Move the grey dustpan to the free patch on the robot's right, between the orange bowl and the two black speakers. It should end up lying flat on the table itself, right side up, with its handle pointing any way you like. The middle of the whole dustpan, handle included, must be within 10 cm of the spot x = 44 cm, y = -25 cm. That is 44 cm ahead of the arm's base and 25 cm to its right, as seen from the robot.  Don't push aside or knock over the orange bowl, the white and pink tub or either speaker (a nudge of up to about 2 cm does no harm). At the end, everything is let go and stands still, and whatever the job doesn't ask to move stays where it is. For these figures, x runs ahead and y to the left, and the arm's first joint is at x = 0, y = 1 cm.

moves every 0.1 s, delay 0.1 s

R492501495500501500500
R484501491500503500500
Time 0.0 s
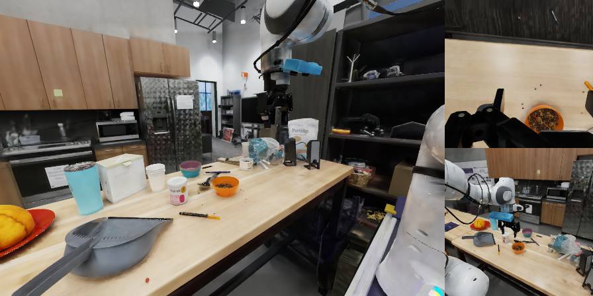C515 R543519379505600496421501439089e614433289

R464503480500506500500
R447504472501509501500
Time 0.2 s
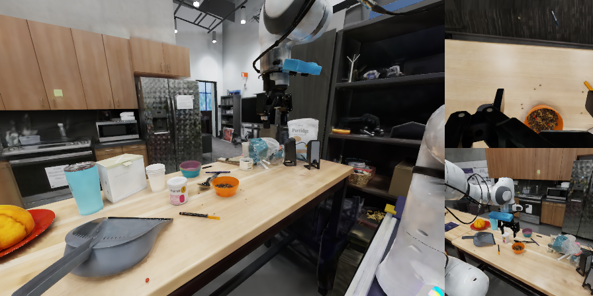C515 R542520378505600496420501440089e613433289

R432505465501512501500
R423505463502513501500
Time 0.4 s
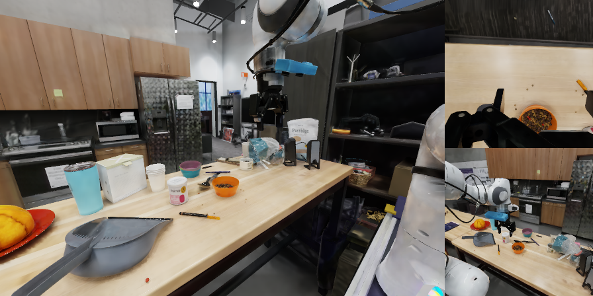C515 R535521373505600496418501443089e612432290

R419505462501514501500
R418506463501515502500
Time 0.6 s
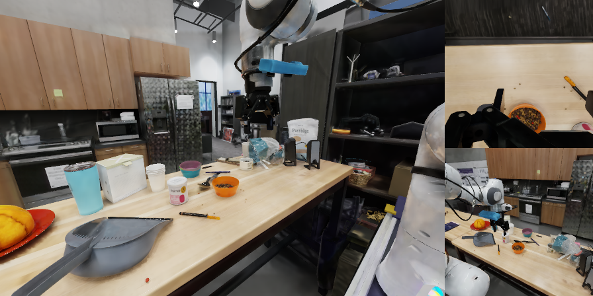C515 R525522366504600497415502448089e610432291

R417507463500515502500
R417507464500515502500
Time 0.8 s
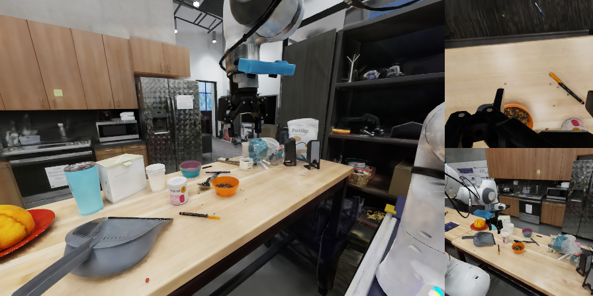C515 R514523360504600498411502454089e606431293

R416508463499515502500
R415509462499515502500
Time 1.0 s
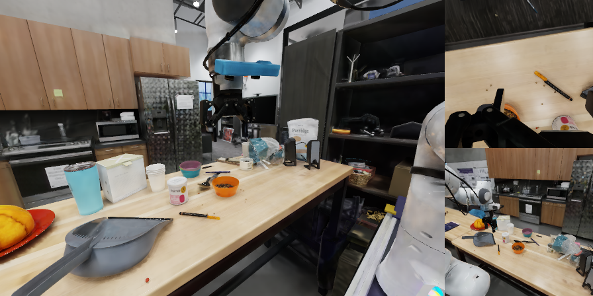C515 R503524354503600499408502460089e601430296

R414511461499515501500
R414512461499515501500
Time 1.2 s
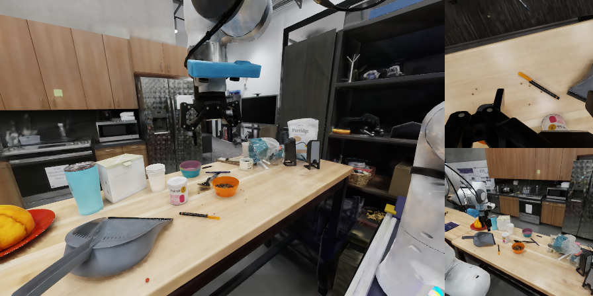C515 R492526348502600499406502467089e596429300

R414514463499515501500
R414515465500515501500
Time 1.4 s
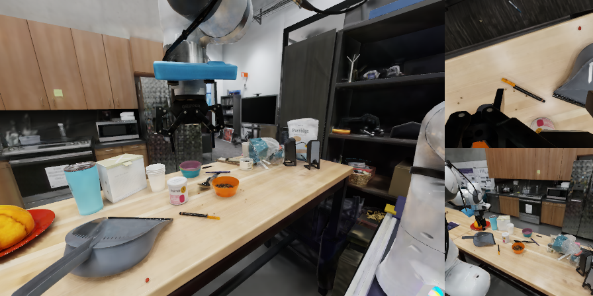C515 R481527341502600499403501474089e589429304

R414517465500515501500
R414519464500515501500
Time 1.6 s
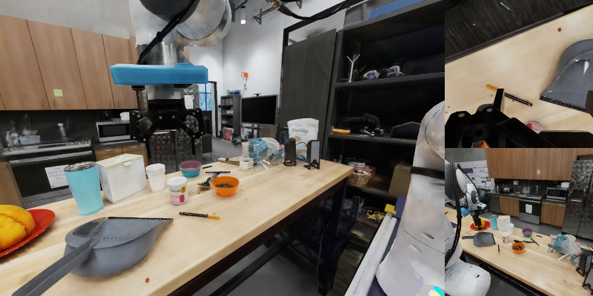C515 R470530335501600499402501481089e582430310

R414523464499515501500
R413526464499515501500
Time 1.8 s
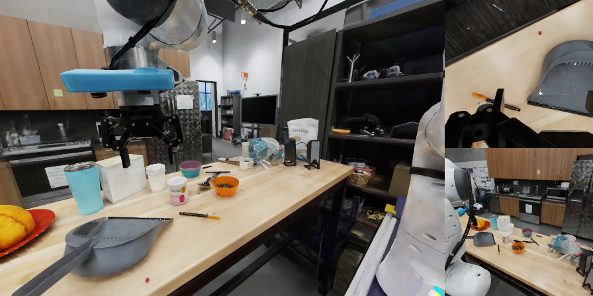C515 R459532329501600500401501488089e573433316

R416532465499515501500
R418537466500515501500
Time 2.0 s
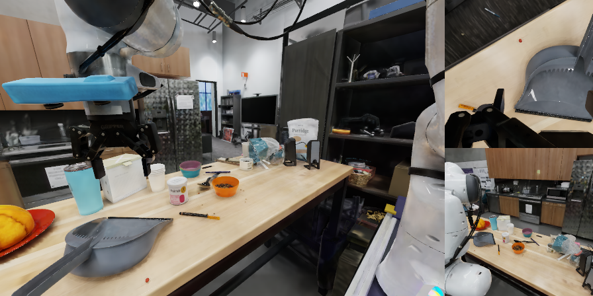C515 R448536323500600500400500495089e564437321

R430541473500512500500
R441544479500508500500
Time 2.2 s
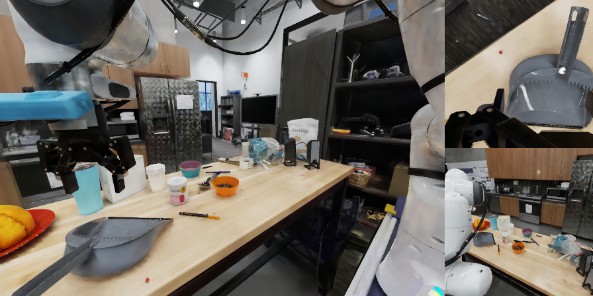C515 R438541317500600500400500501089e554443324

R457540489500505500500
R470534497500503500500
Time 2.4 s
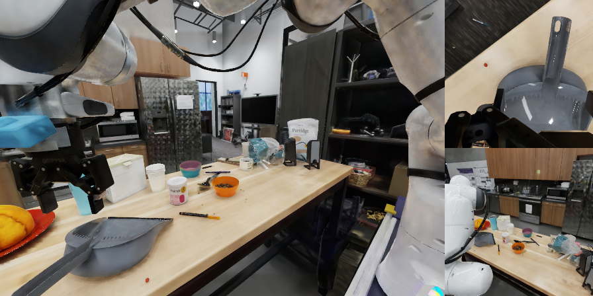C515 R431549313500600500400500504089e546449325

R479519502
R485507504
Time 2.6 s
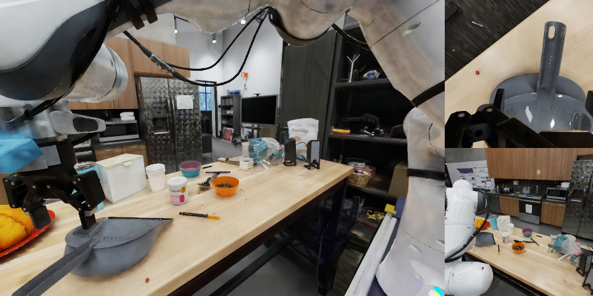C515 R428555312502600499400502505089e542453326

R488498503502502502500
R490495502502501502500
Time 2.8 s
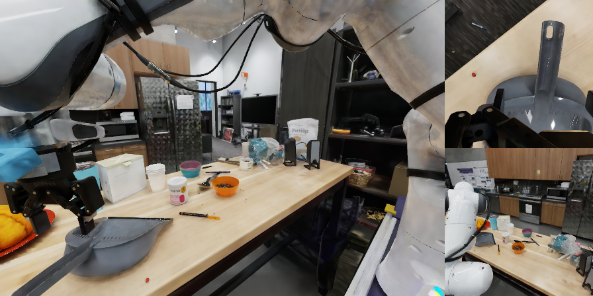C515 R427556313502600498400502506089e540455327

R492495502502501502500
R493497502502501502500
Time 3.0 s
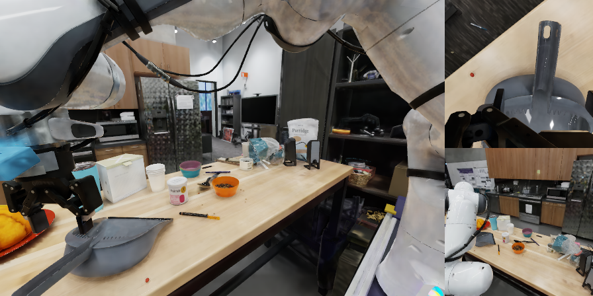C515 R427556313501600498400501506089e540455327

R495498502
R496500502
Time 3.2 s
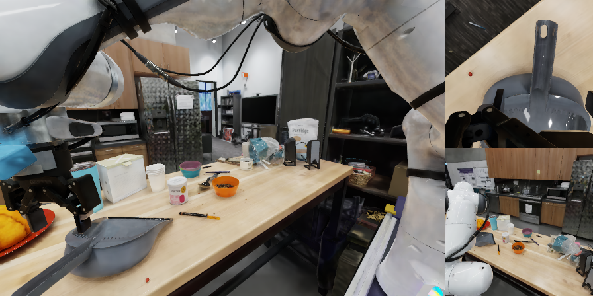C515 R426555313500600499400500506089e540455326

R498500501
hold
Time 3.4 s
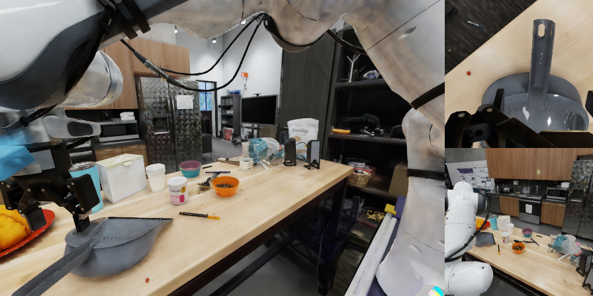C515 R425555313500600500400500507089e540455326

hold
hold
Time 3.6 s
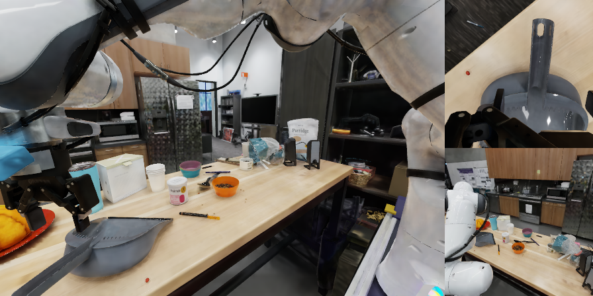C515 R425555313500600500400500507089e540455326

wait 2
R499510502
R498519504
R498535504
R499547504
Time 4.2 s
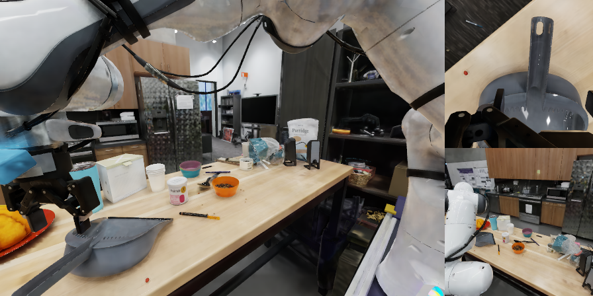C515 R424557314499600500400499507089e539456326

R500548501500500499490
R502544500500500499490
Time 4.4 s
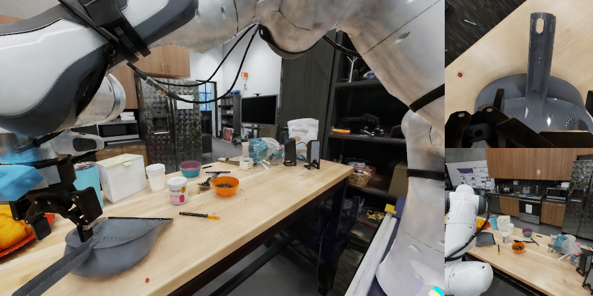C515 R424564315499600500400499507087e537459327

R502533499500500500477
R502523499500500500484
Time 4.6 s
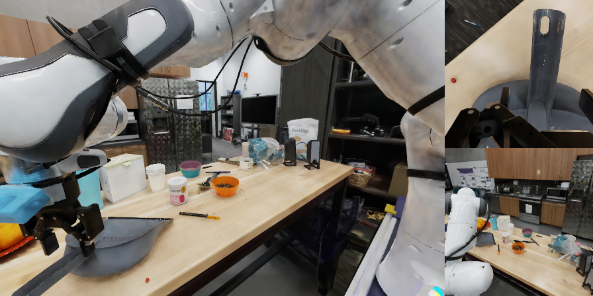C515 R424571315500600500400500507077e535462327

R502512499501500500460
R503504500501500500460
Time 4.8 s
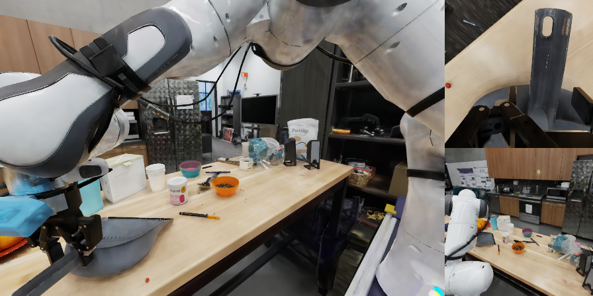C515 R424575315500600499400500507063e534463328

R503500500501500500460
R503498500500500500460
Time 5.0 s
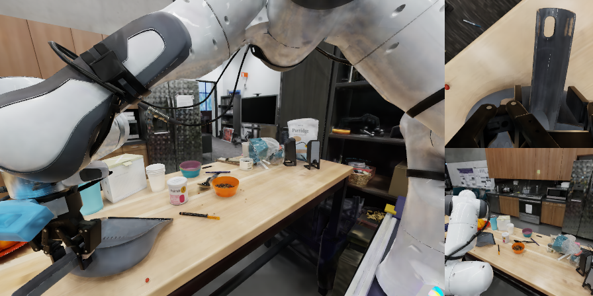C515 R424576314500600500400500507049e533464327

R503498501500500500460
R503498501500500500467
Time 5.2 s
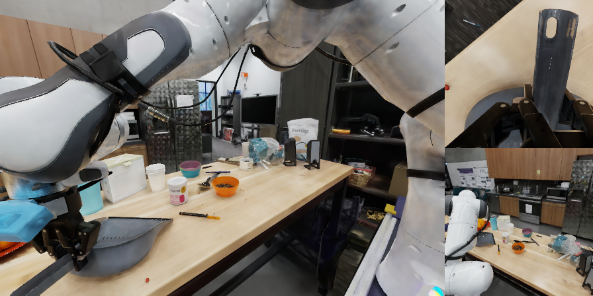C515 R424576314500600500400500507031e533464327

R503499501500500500472
R503499501500500500472
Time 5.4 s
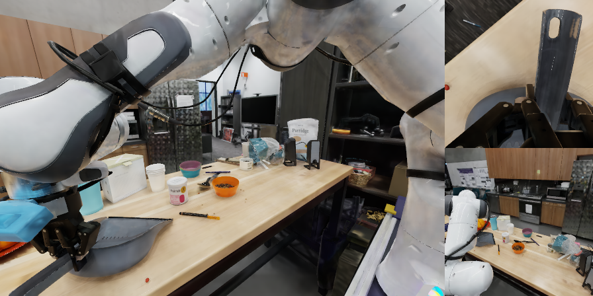C515 R424576314500600500400500507029e533464327

R503498501500500500472
R503498501
R503499501
R503499501
R503499501
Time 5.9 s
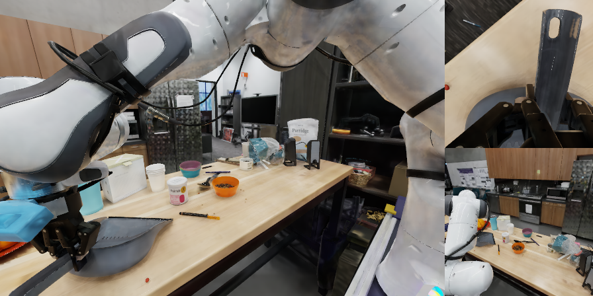C515 R424576314500600500400500507029e533464327

R503492500
R502485500
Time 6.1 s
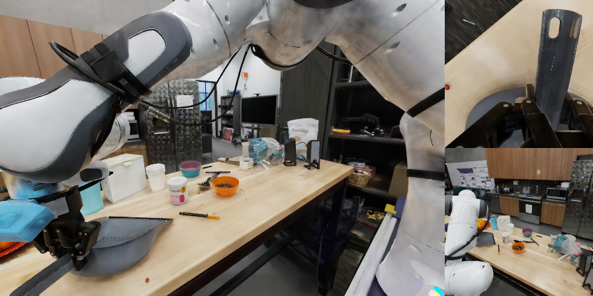C515 R424576314500600500400500507029e534463327

R501470500
R501457499
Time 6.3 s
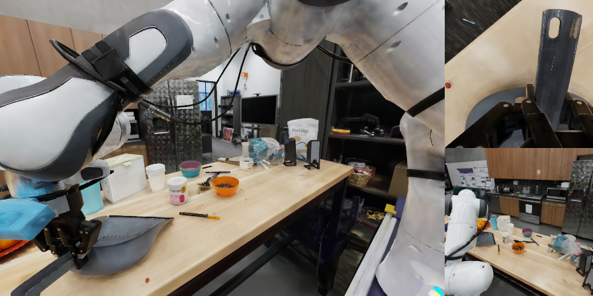C515 R424575315499600500400499507029e534463327

R505440499
R508428499
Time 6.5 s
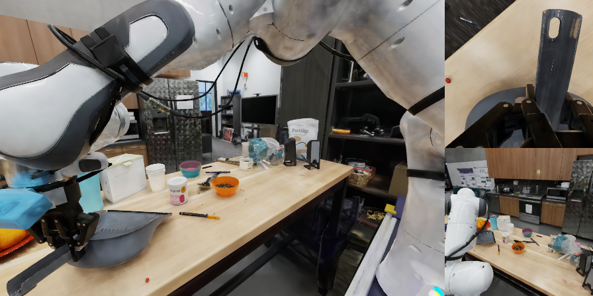C515 R423570316498600501400498507029e536460327

R514427502498499498490
R519431506498498498490
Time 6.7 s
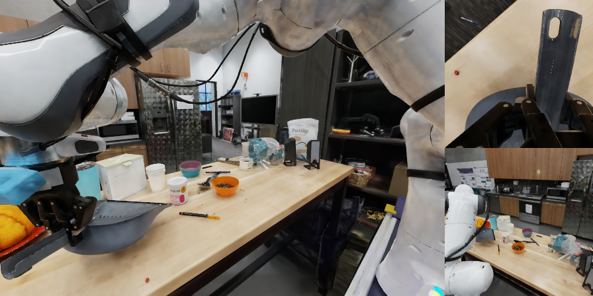C515 R424560316498600502400498509029e539456326

R523449509498498497490
R526466510498498497490
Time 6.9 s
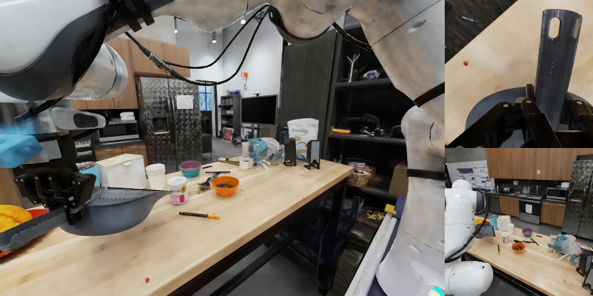C515 R425550318497600502400497509029e543452325

R521484505497497497490
R515494499497497497490
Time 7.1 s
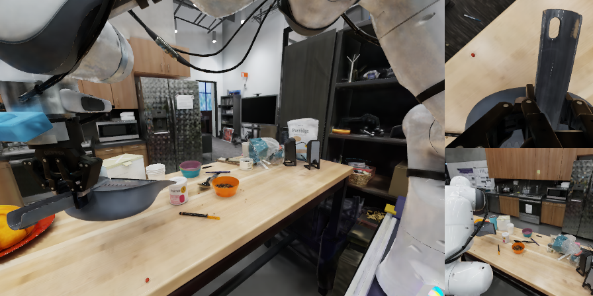C515 R428544320497600503400497509029e546449325

R510498495497497497490
R506498492497497498490
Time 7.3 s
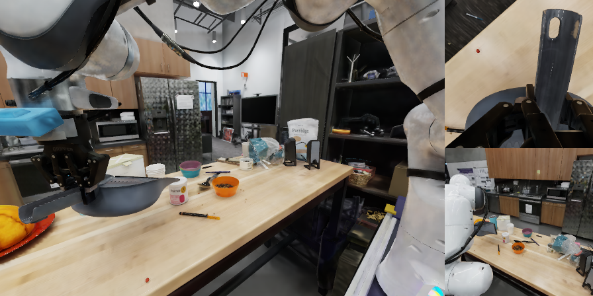C515 R430544322498600503400498509029e548448325

R503497492497497498490
R502495493497497498490
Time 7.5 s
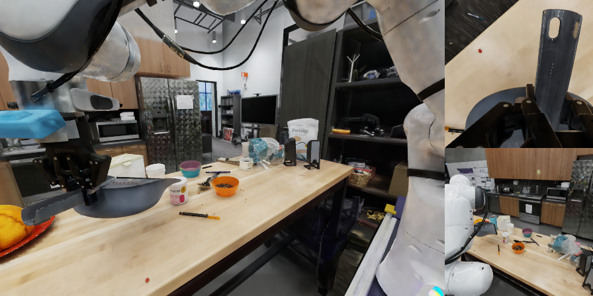C515 R431545321499600502400498509029e548447325

R502495495498498499490
R501495497
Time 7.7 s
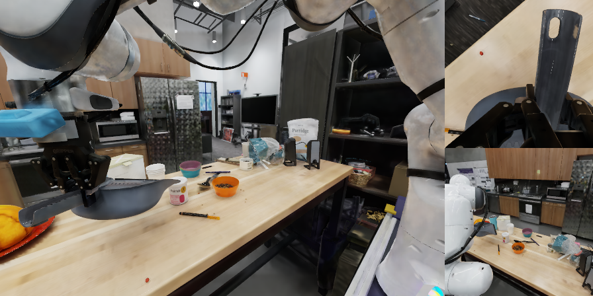C515 R431544320499600501400499507029e548447325

R500496499
hold
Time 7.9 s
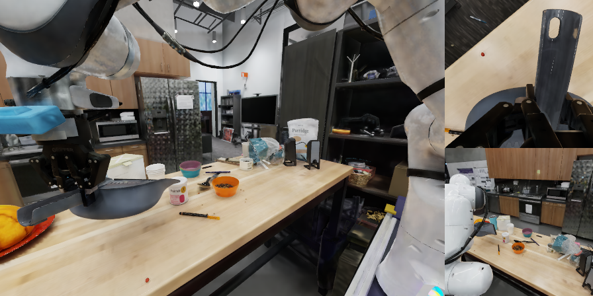C515 R431543320499600500400499507029e548447325

hold
R498500500
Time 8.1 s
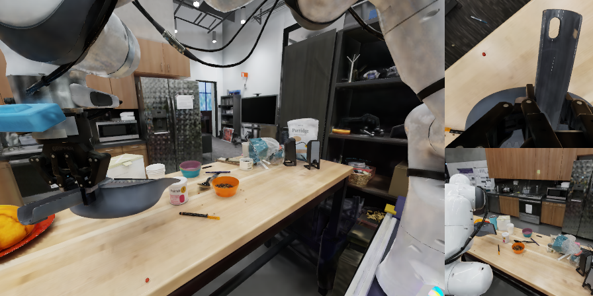C515 R432543320500600500400499506029e549447325

R498501500
R497501500
R498501500
R498501500
R498501500
R498502500
R498502500
R504502504500501500490
R511502509500503500490
R525502519500505500490
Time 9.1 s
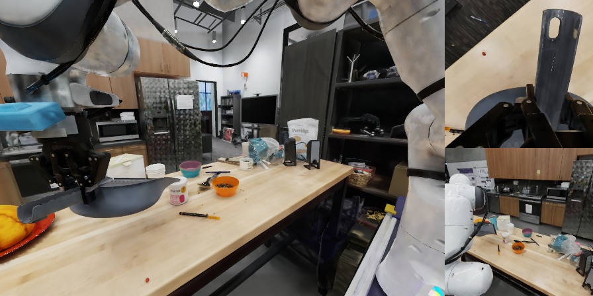C515 R432543320499600500400499507029e549447325

R539502528500508500490
R556500539501510500490
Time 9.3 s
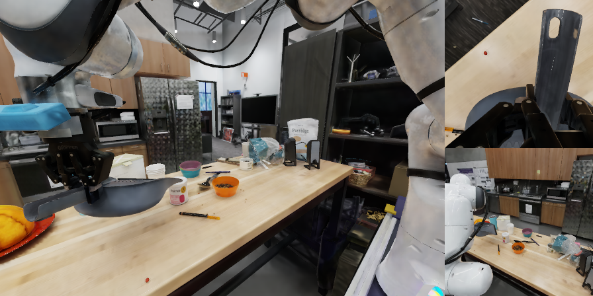C515 R434544322501600499400501509029e550446325

R567498547502512501490
R575496551502513502490
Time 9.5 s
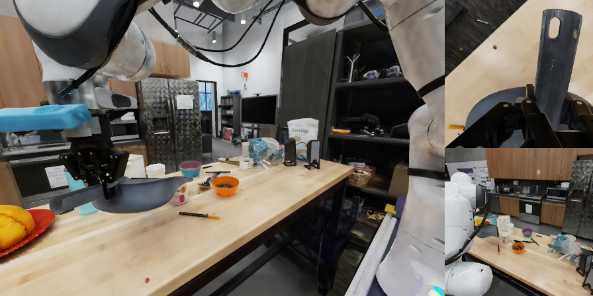C515 R440544327502600498401503514029e554444326

R580496553503513503490
R583497552504514503490
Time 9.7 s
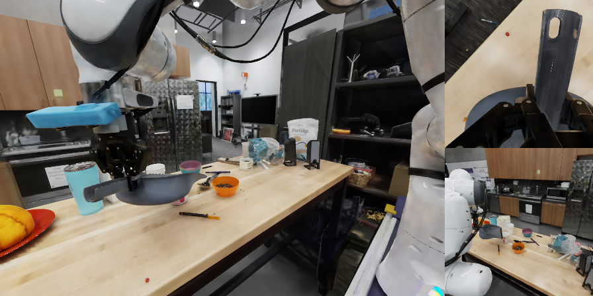C515 R448544335503600497402503521029e560440325

R584498551504514503490
R583499550504514503490
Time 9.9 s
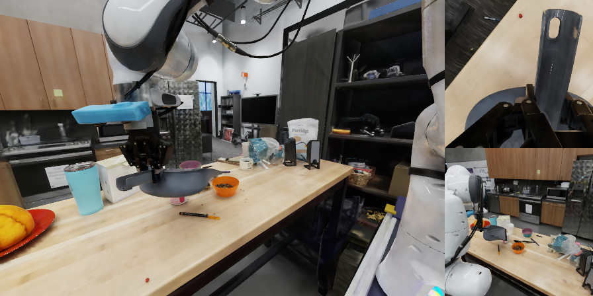C515 R459543343503600497404504528029e567436323

R582499549504514504490
R581499549504514504490
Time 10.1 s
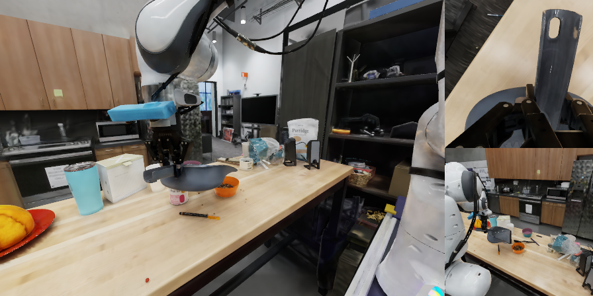C515 R470543351503600497406504534029e574433320

R580499549504513503490
R579499549503513503490
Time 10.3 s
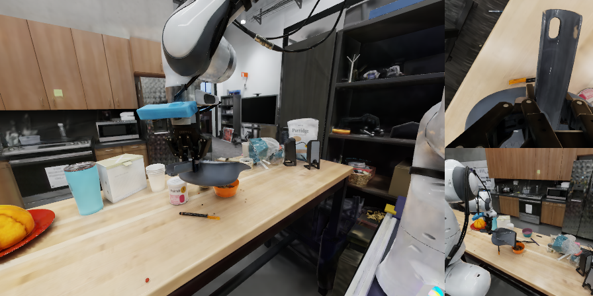C515 R480543359503600497409504541029e580431317

R577499548503514503490
R575499548503514504490
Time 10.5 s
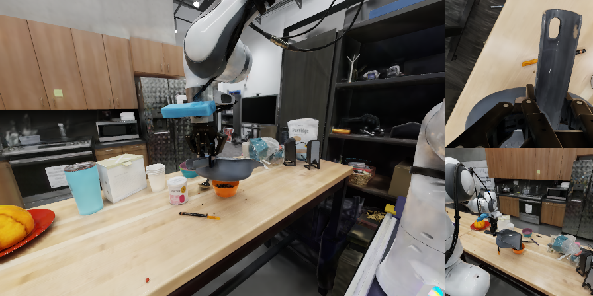C515 R491543367503600497412504547029e585430314

R575500547504514504490
R574500547504513503490
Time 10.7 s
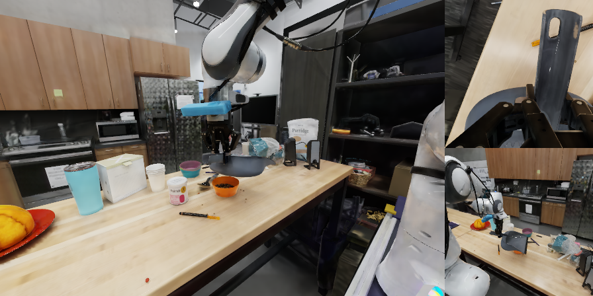C515 R502543375503600497416504553029e589429312

R573500546504513503490
R572501546504513503490
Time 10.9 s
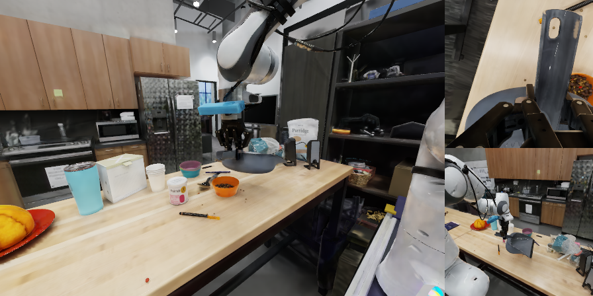C515 R512543382502600497420503559029e592429310

R572502547504513502490
R572508547504513501490
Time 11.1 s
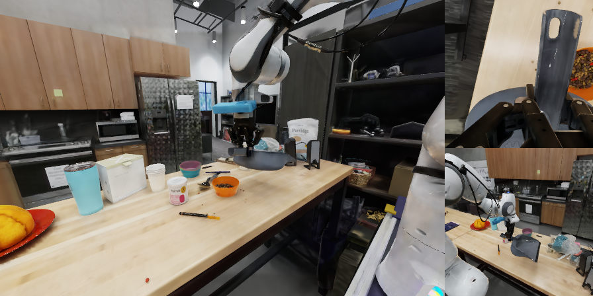C515 R522543390501600497424503565029e594429310

R572513548504513501490
R569526546504509500490
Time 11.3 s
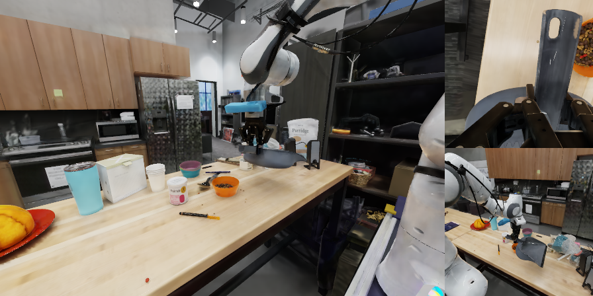C515 R532543397500600496429502570029e596429310

R565537545504505500490
R553553537504502499490
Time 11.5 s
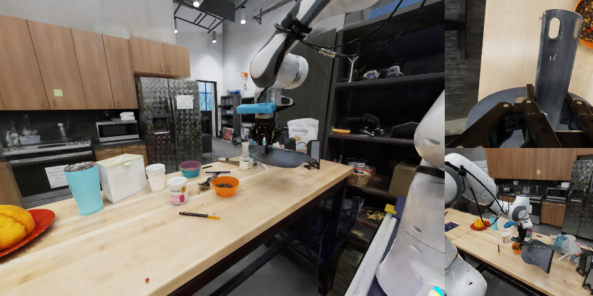C515 R543546404499600497433501574029e596429311

R542564531503500498490
R528566521503499498490
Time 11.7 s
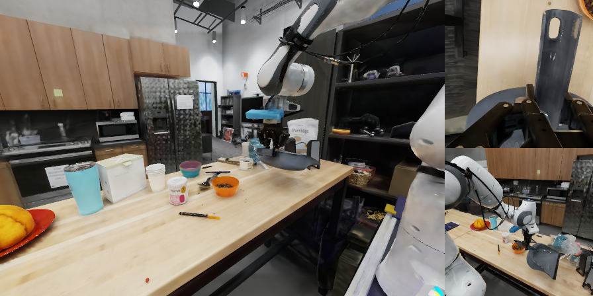C515 R551552409498600498435500576029e595429316

R517563514503499498490
R510551509503499498490
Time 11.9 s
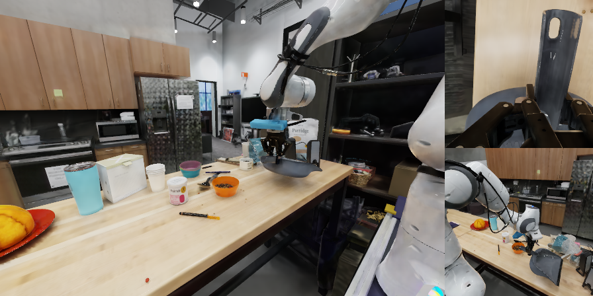C515 R555561412499600498435501576029e592430322

R506539505503499499490
R505528504503499499490
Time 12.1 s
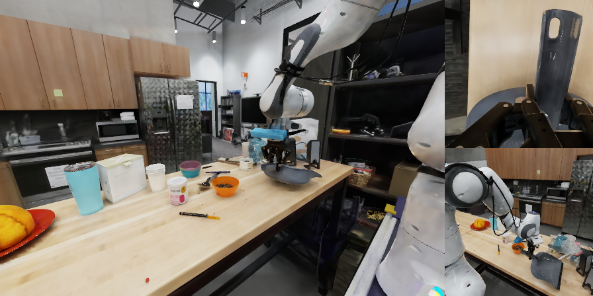C515 R555569413500600498435502576029e590431328

R504521503503499500490
R503513502503499500490
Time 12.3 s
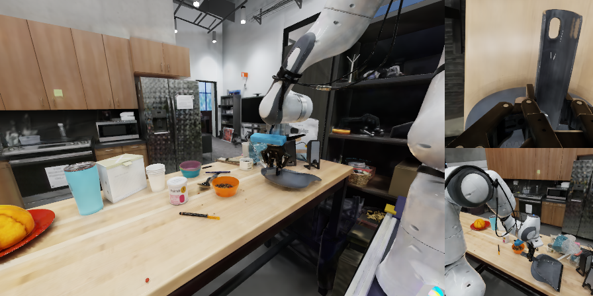C515 R556573413500600498435502576029e588432331

R503507502503499500490
R503504502503499501490
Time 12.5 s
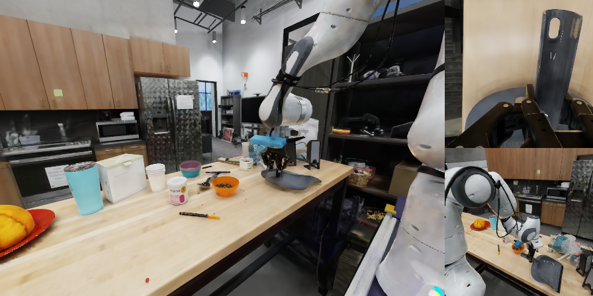C515 R556575413500600498434502576029e588432333

R503503501503499501490
R503503501
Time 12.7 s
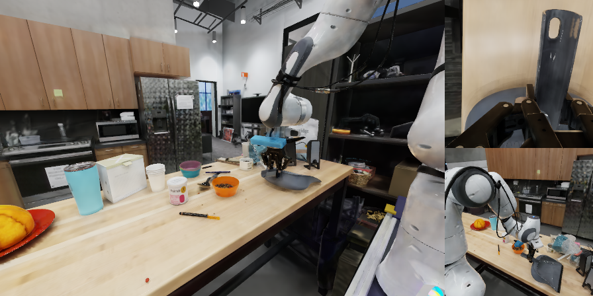C515 R556575413500600498434502575029e587433333

R503503501
R503503500
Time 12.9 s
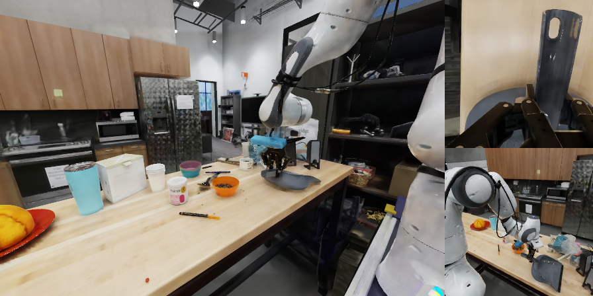C515 R556575414500600499434501575029e587433333

R503502499
R502501499
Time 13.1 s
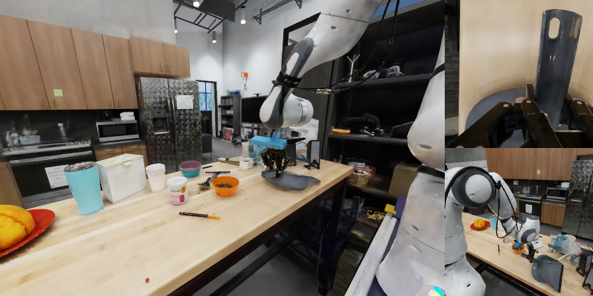C515 R556576414500600500434500575029e587433333

hold
hold
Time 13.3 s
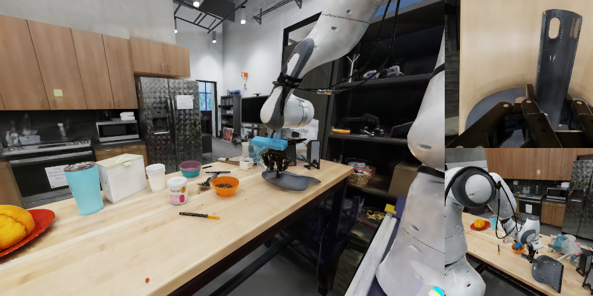C515 R557576414500600500434500575029e588433333

hold
hold
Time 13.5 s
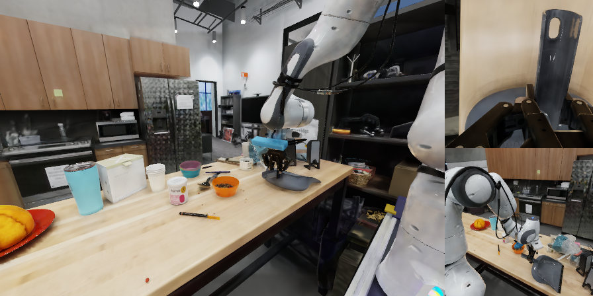C515 R557576414500600500434500575029e588433333

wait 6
R500498500500500500540
R500498500500500500540
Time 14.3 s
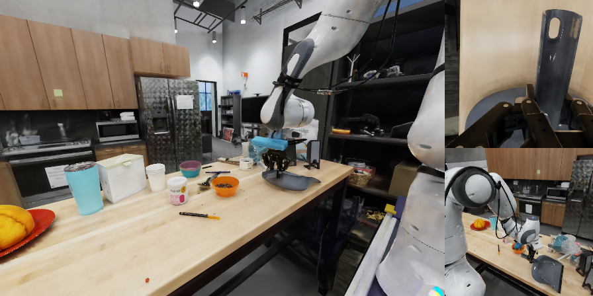C515 R557576414500600500434499575029e588433333

R500498500500500500540
R500498499500500500540
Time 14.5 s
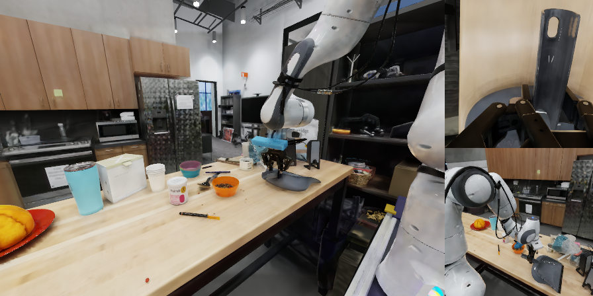C515 R556576414499600501434499575044e588432333

R500493499499500499540
R501486498499500499530
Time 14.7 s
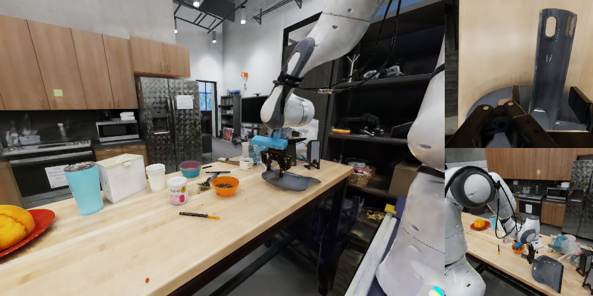C515 R556575414499600501434499575064e588432332

R501471497499500499521
R501458497499500499511
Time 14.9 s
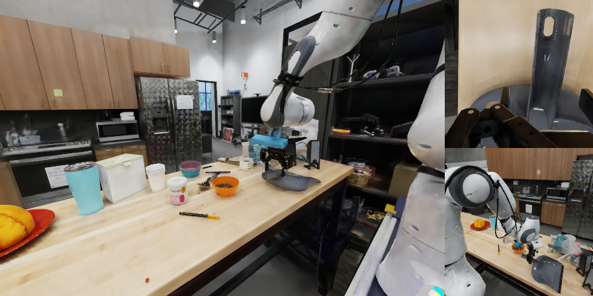C515 R556574414499600501434498575083e588432331

R502443498
R503433498
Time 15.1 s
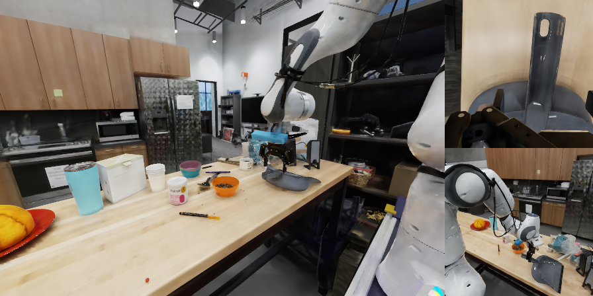C515 R556568414498600501434498575089e590431327

R505439498
R506448498499501497500
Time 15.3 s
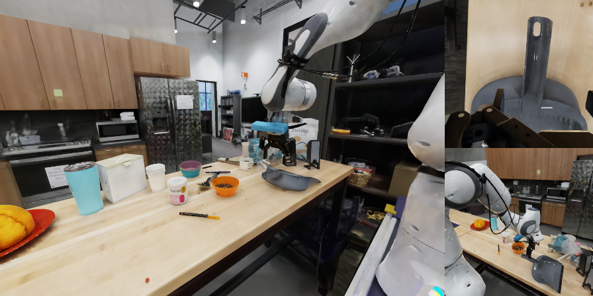C515 R555559414497600501433497575089e593430321

R507469498499501497500
R507486498498501496500
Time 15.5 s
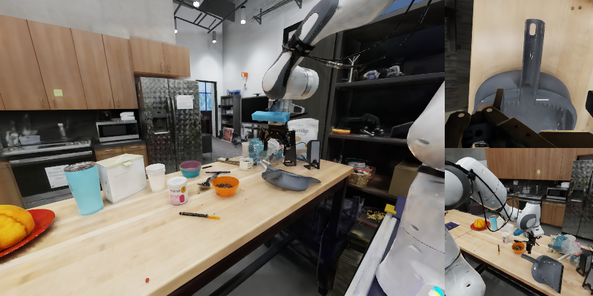C515 R555550414496600502433496574089e596429316

R507498499498501496500
R506503500498501496500
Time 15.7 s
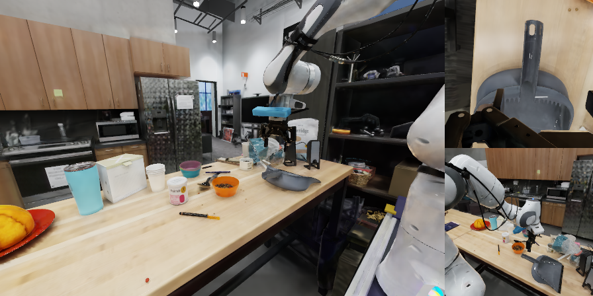C515 R555547414496600502433496574089e597429314

R506503501498501496500
R506503501499501496500
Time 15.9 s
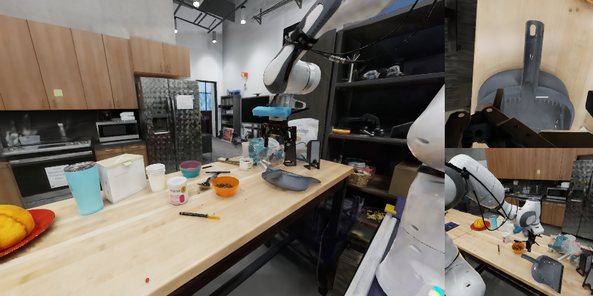C515 R555547413496600501433497574089e597429313

R504503502499502496500
R502502503499502497500
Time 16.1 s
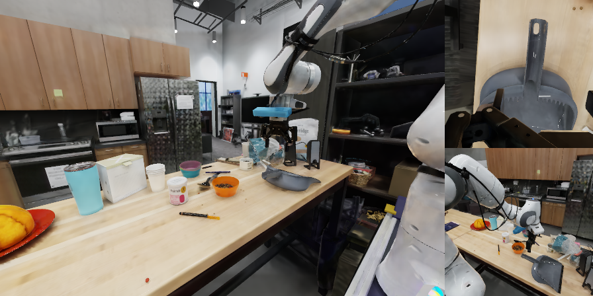C515 R556548413498600501433498574089e597429313

R500502503
R498501503
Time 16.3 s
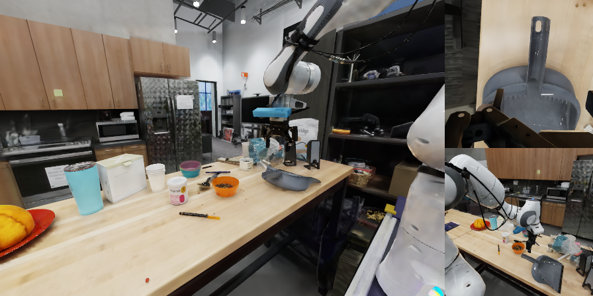C515 R557548413500600501434499575089e597429314

R498501502
R498501501
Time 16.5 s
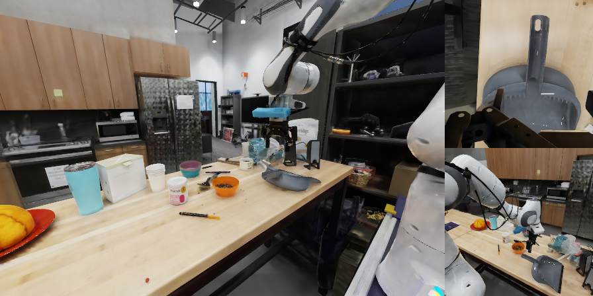C515 R557548414500600500434500575089e596429315

hold
hold
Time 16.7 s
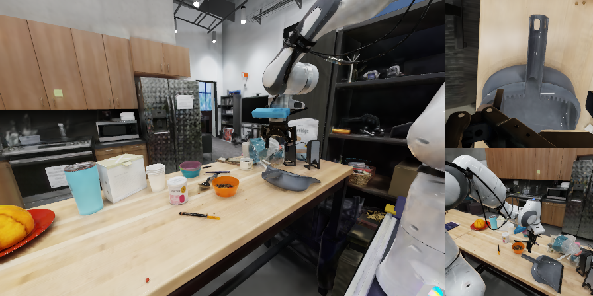C515 R557548414500600500434500575089e596429315

hold
R499499499
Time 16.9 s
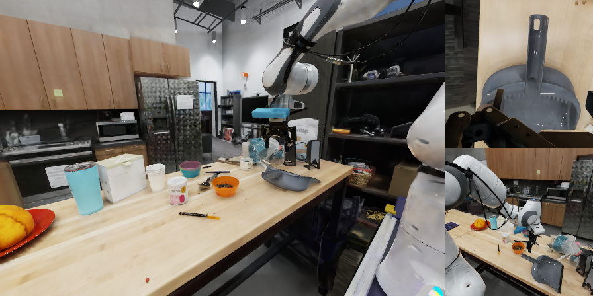C515 R557548414500600500434500575089e596429315

hold
hold
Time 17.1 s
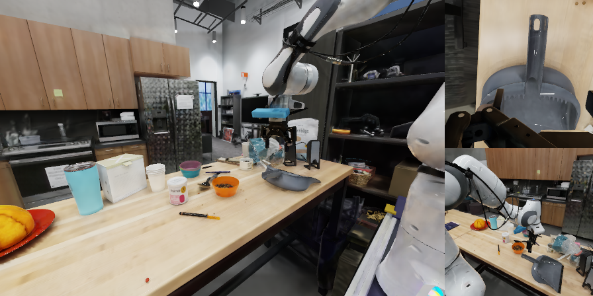C515 R557548414500600500434500575089e596429315

hold
hold
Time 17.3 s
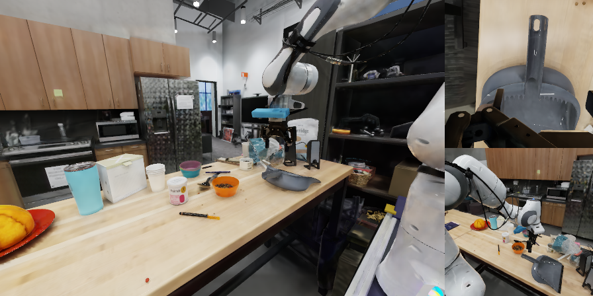C515 R556548414500600500434500575089e596429315

hold
hold
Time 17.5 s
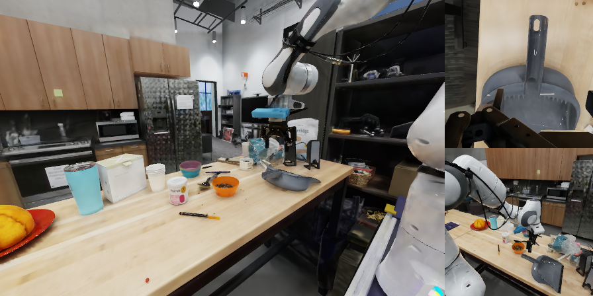C515 R556548414500600500434500575089e596429315

hold
hold
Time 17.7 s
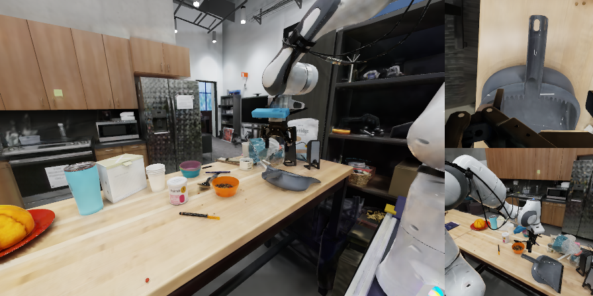C515 R556548414500600500434500575089e596429315

hold
hold
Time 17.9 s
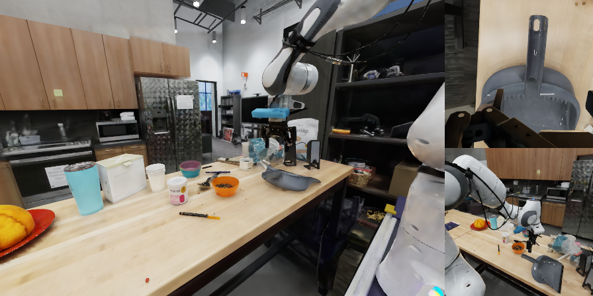C515 R556548414500600500434500575089e596429315

done
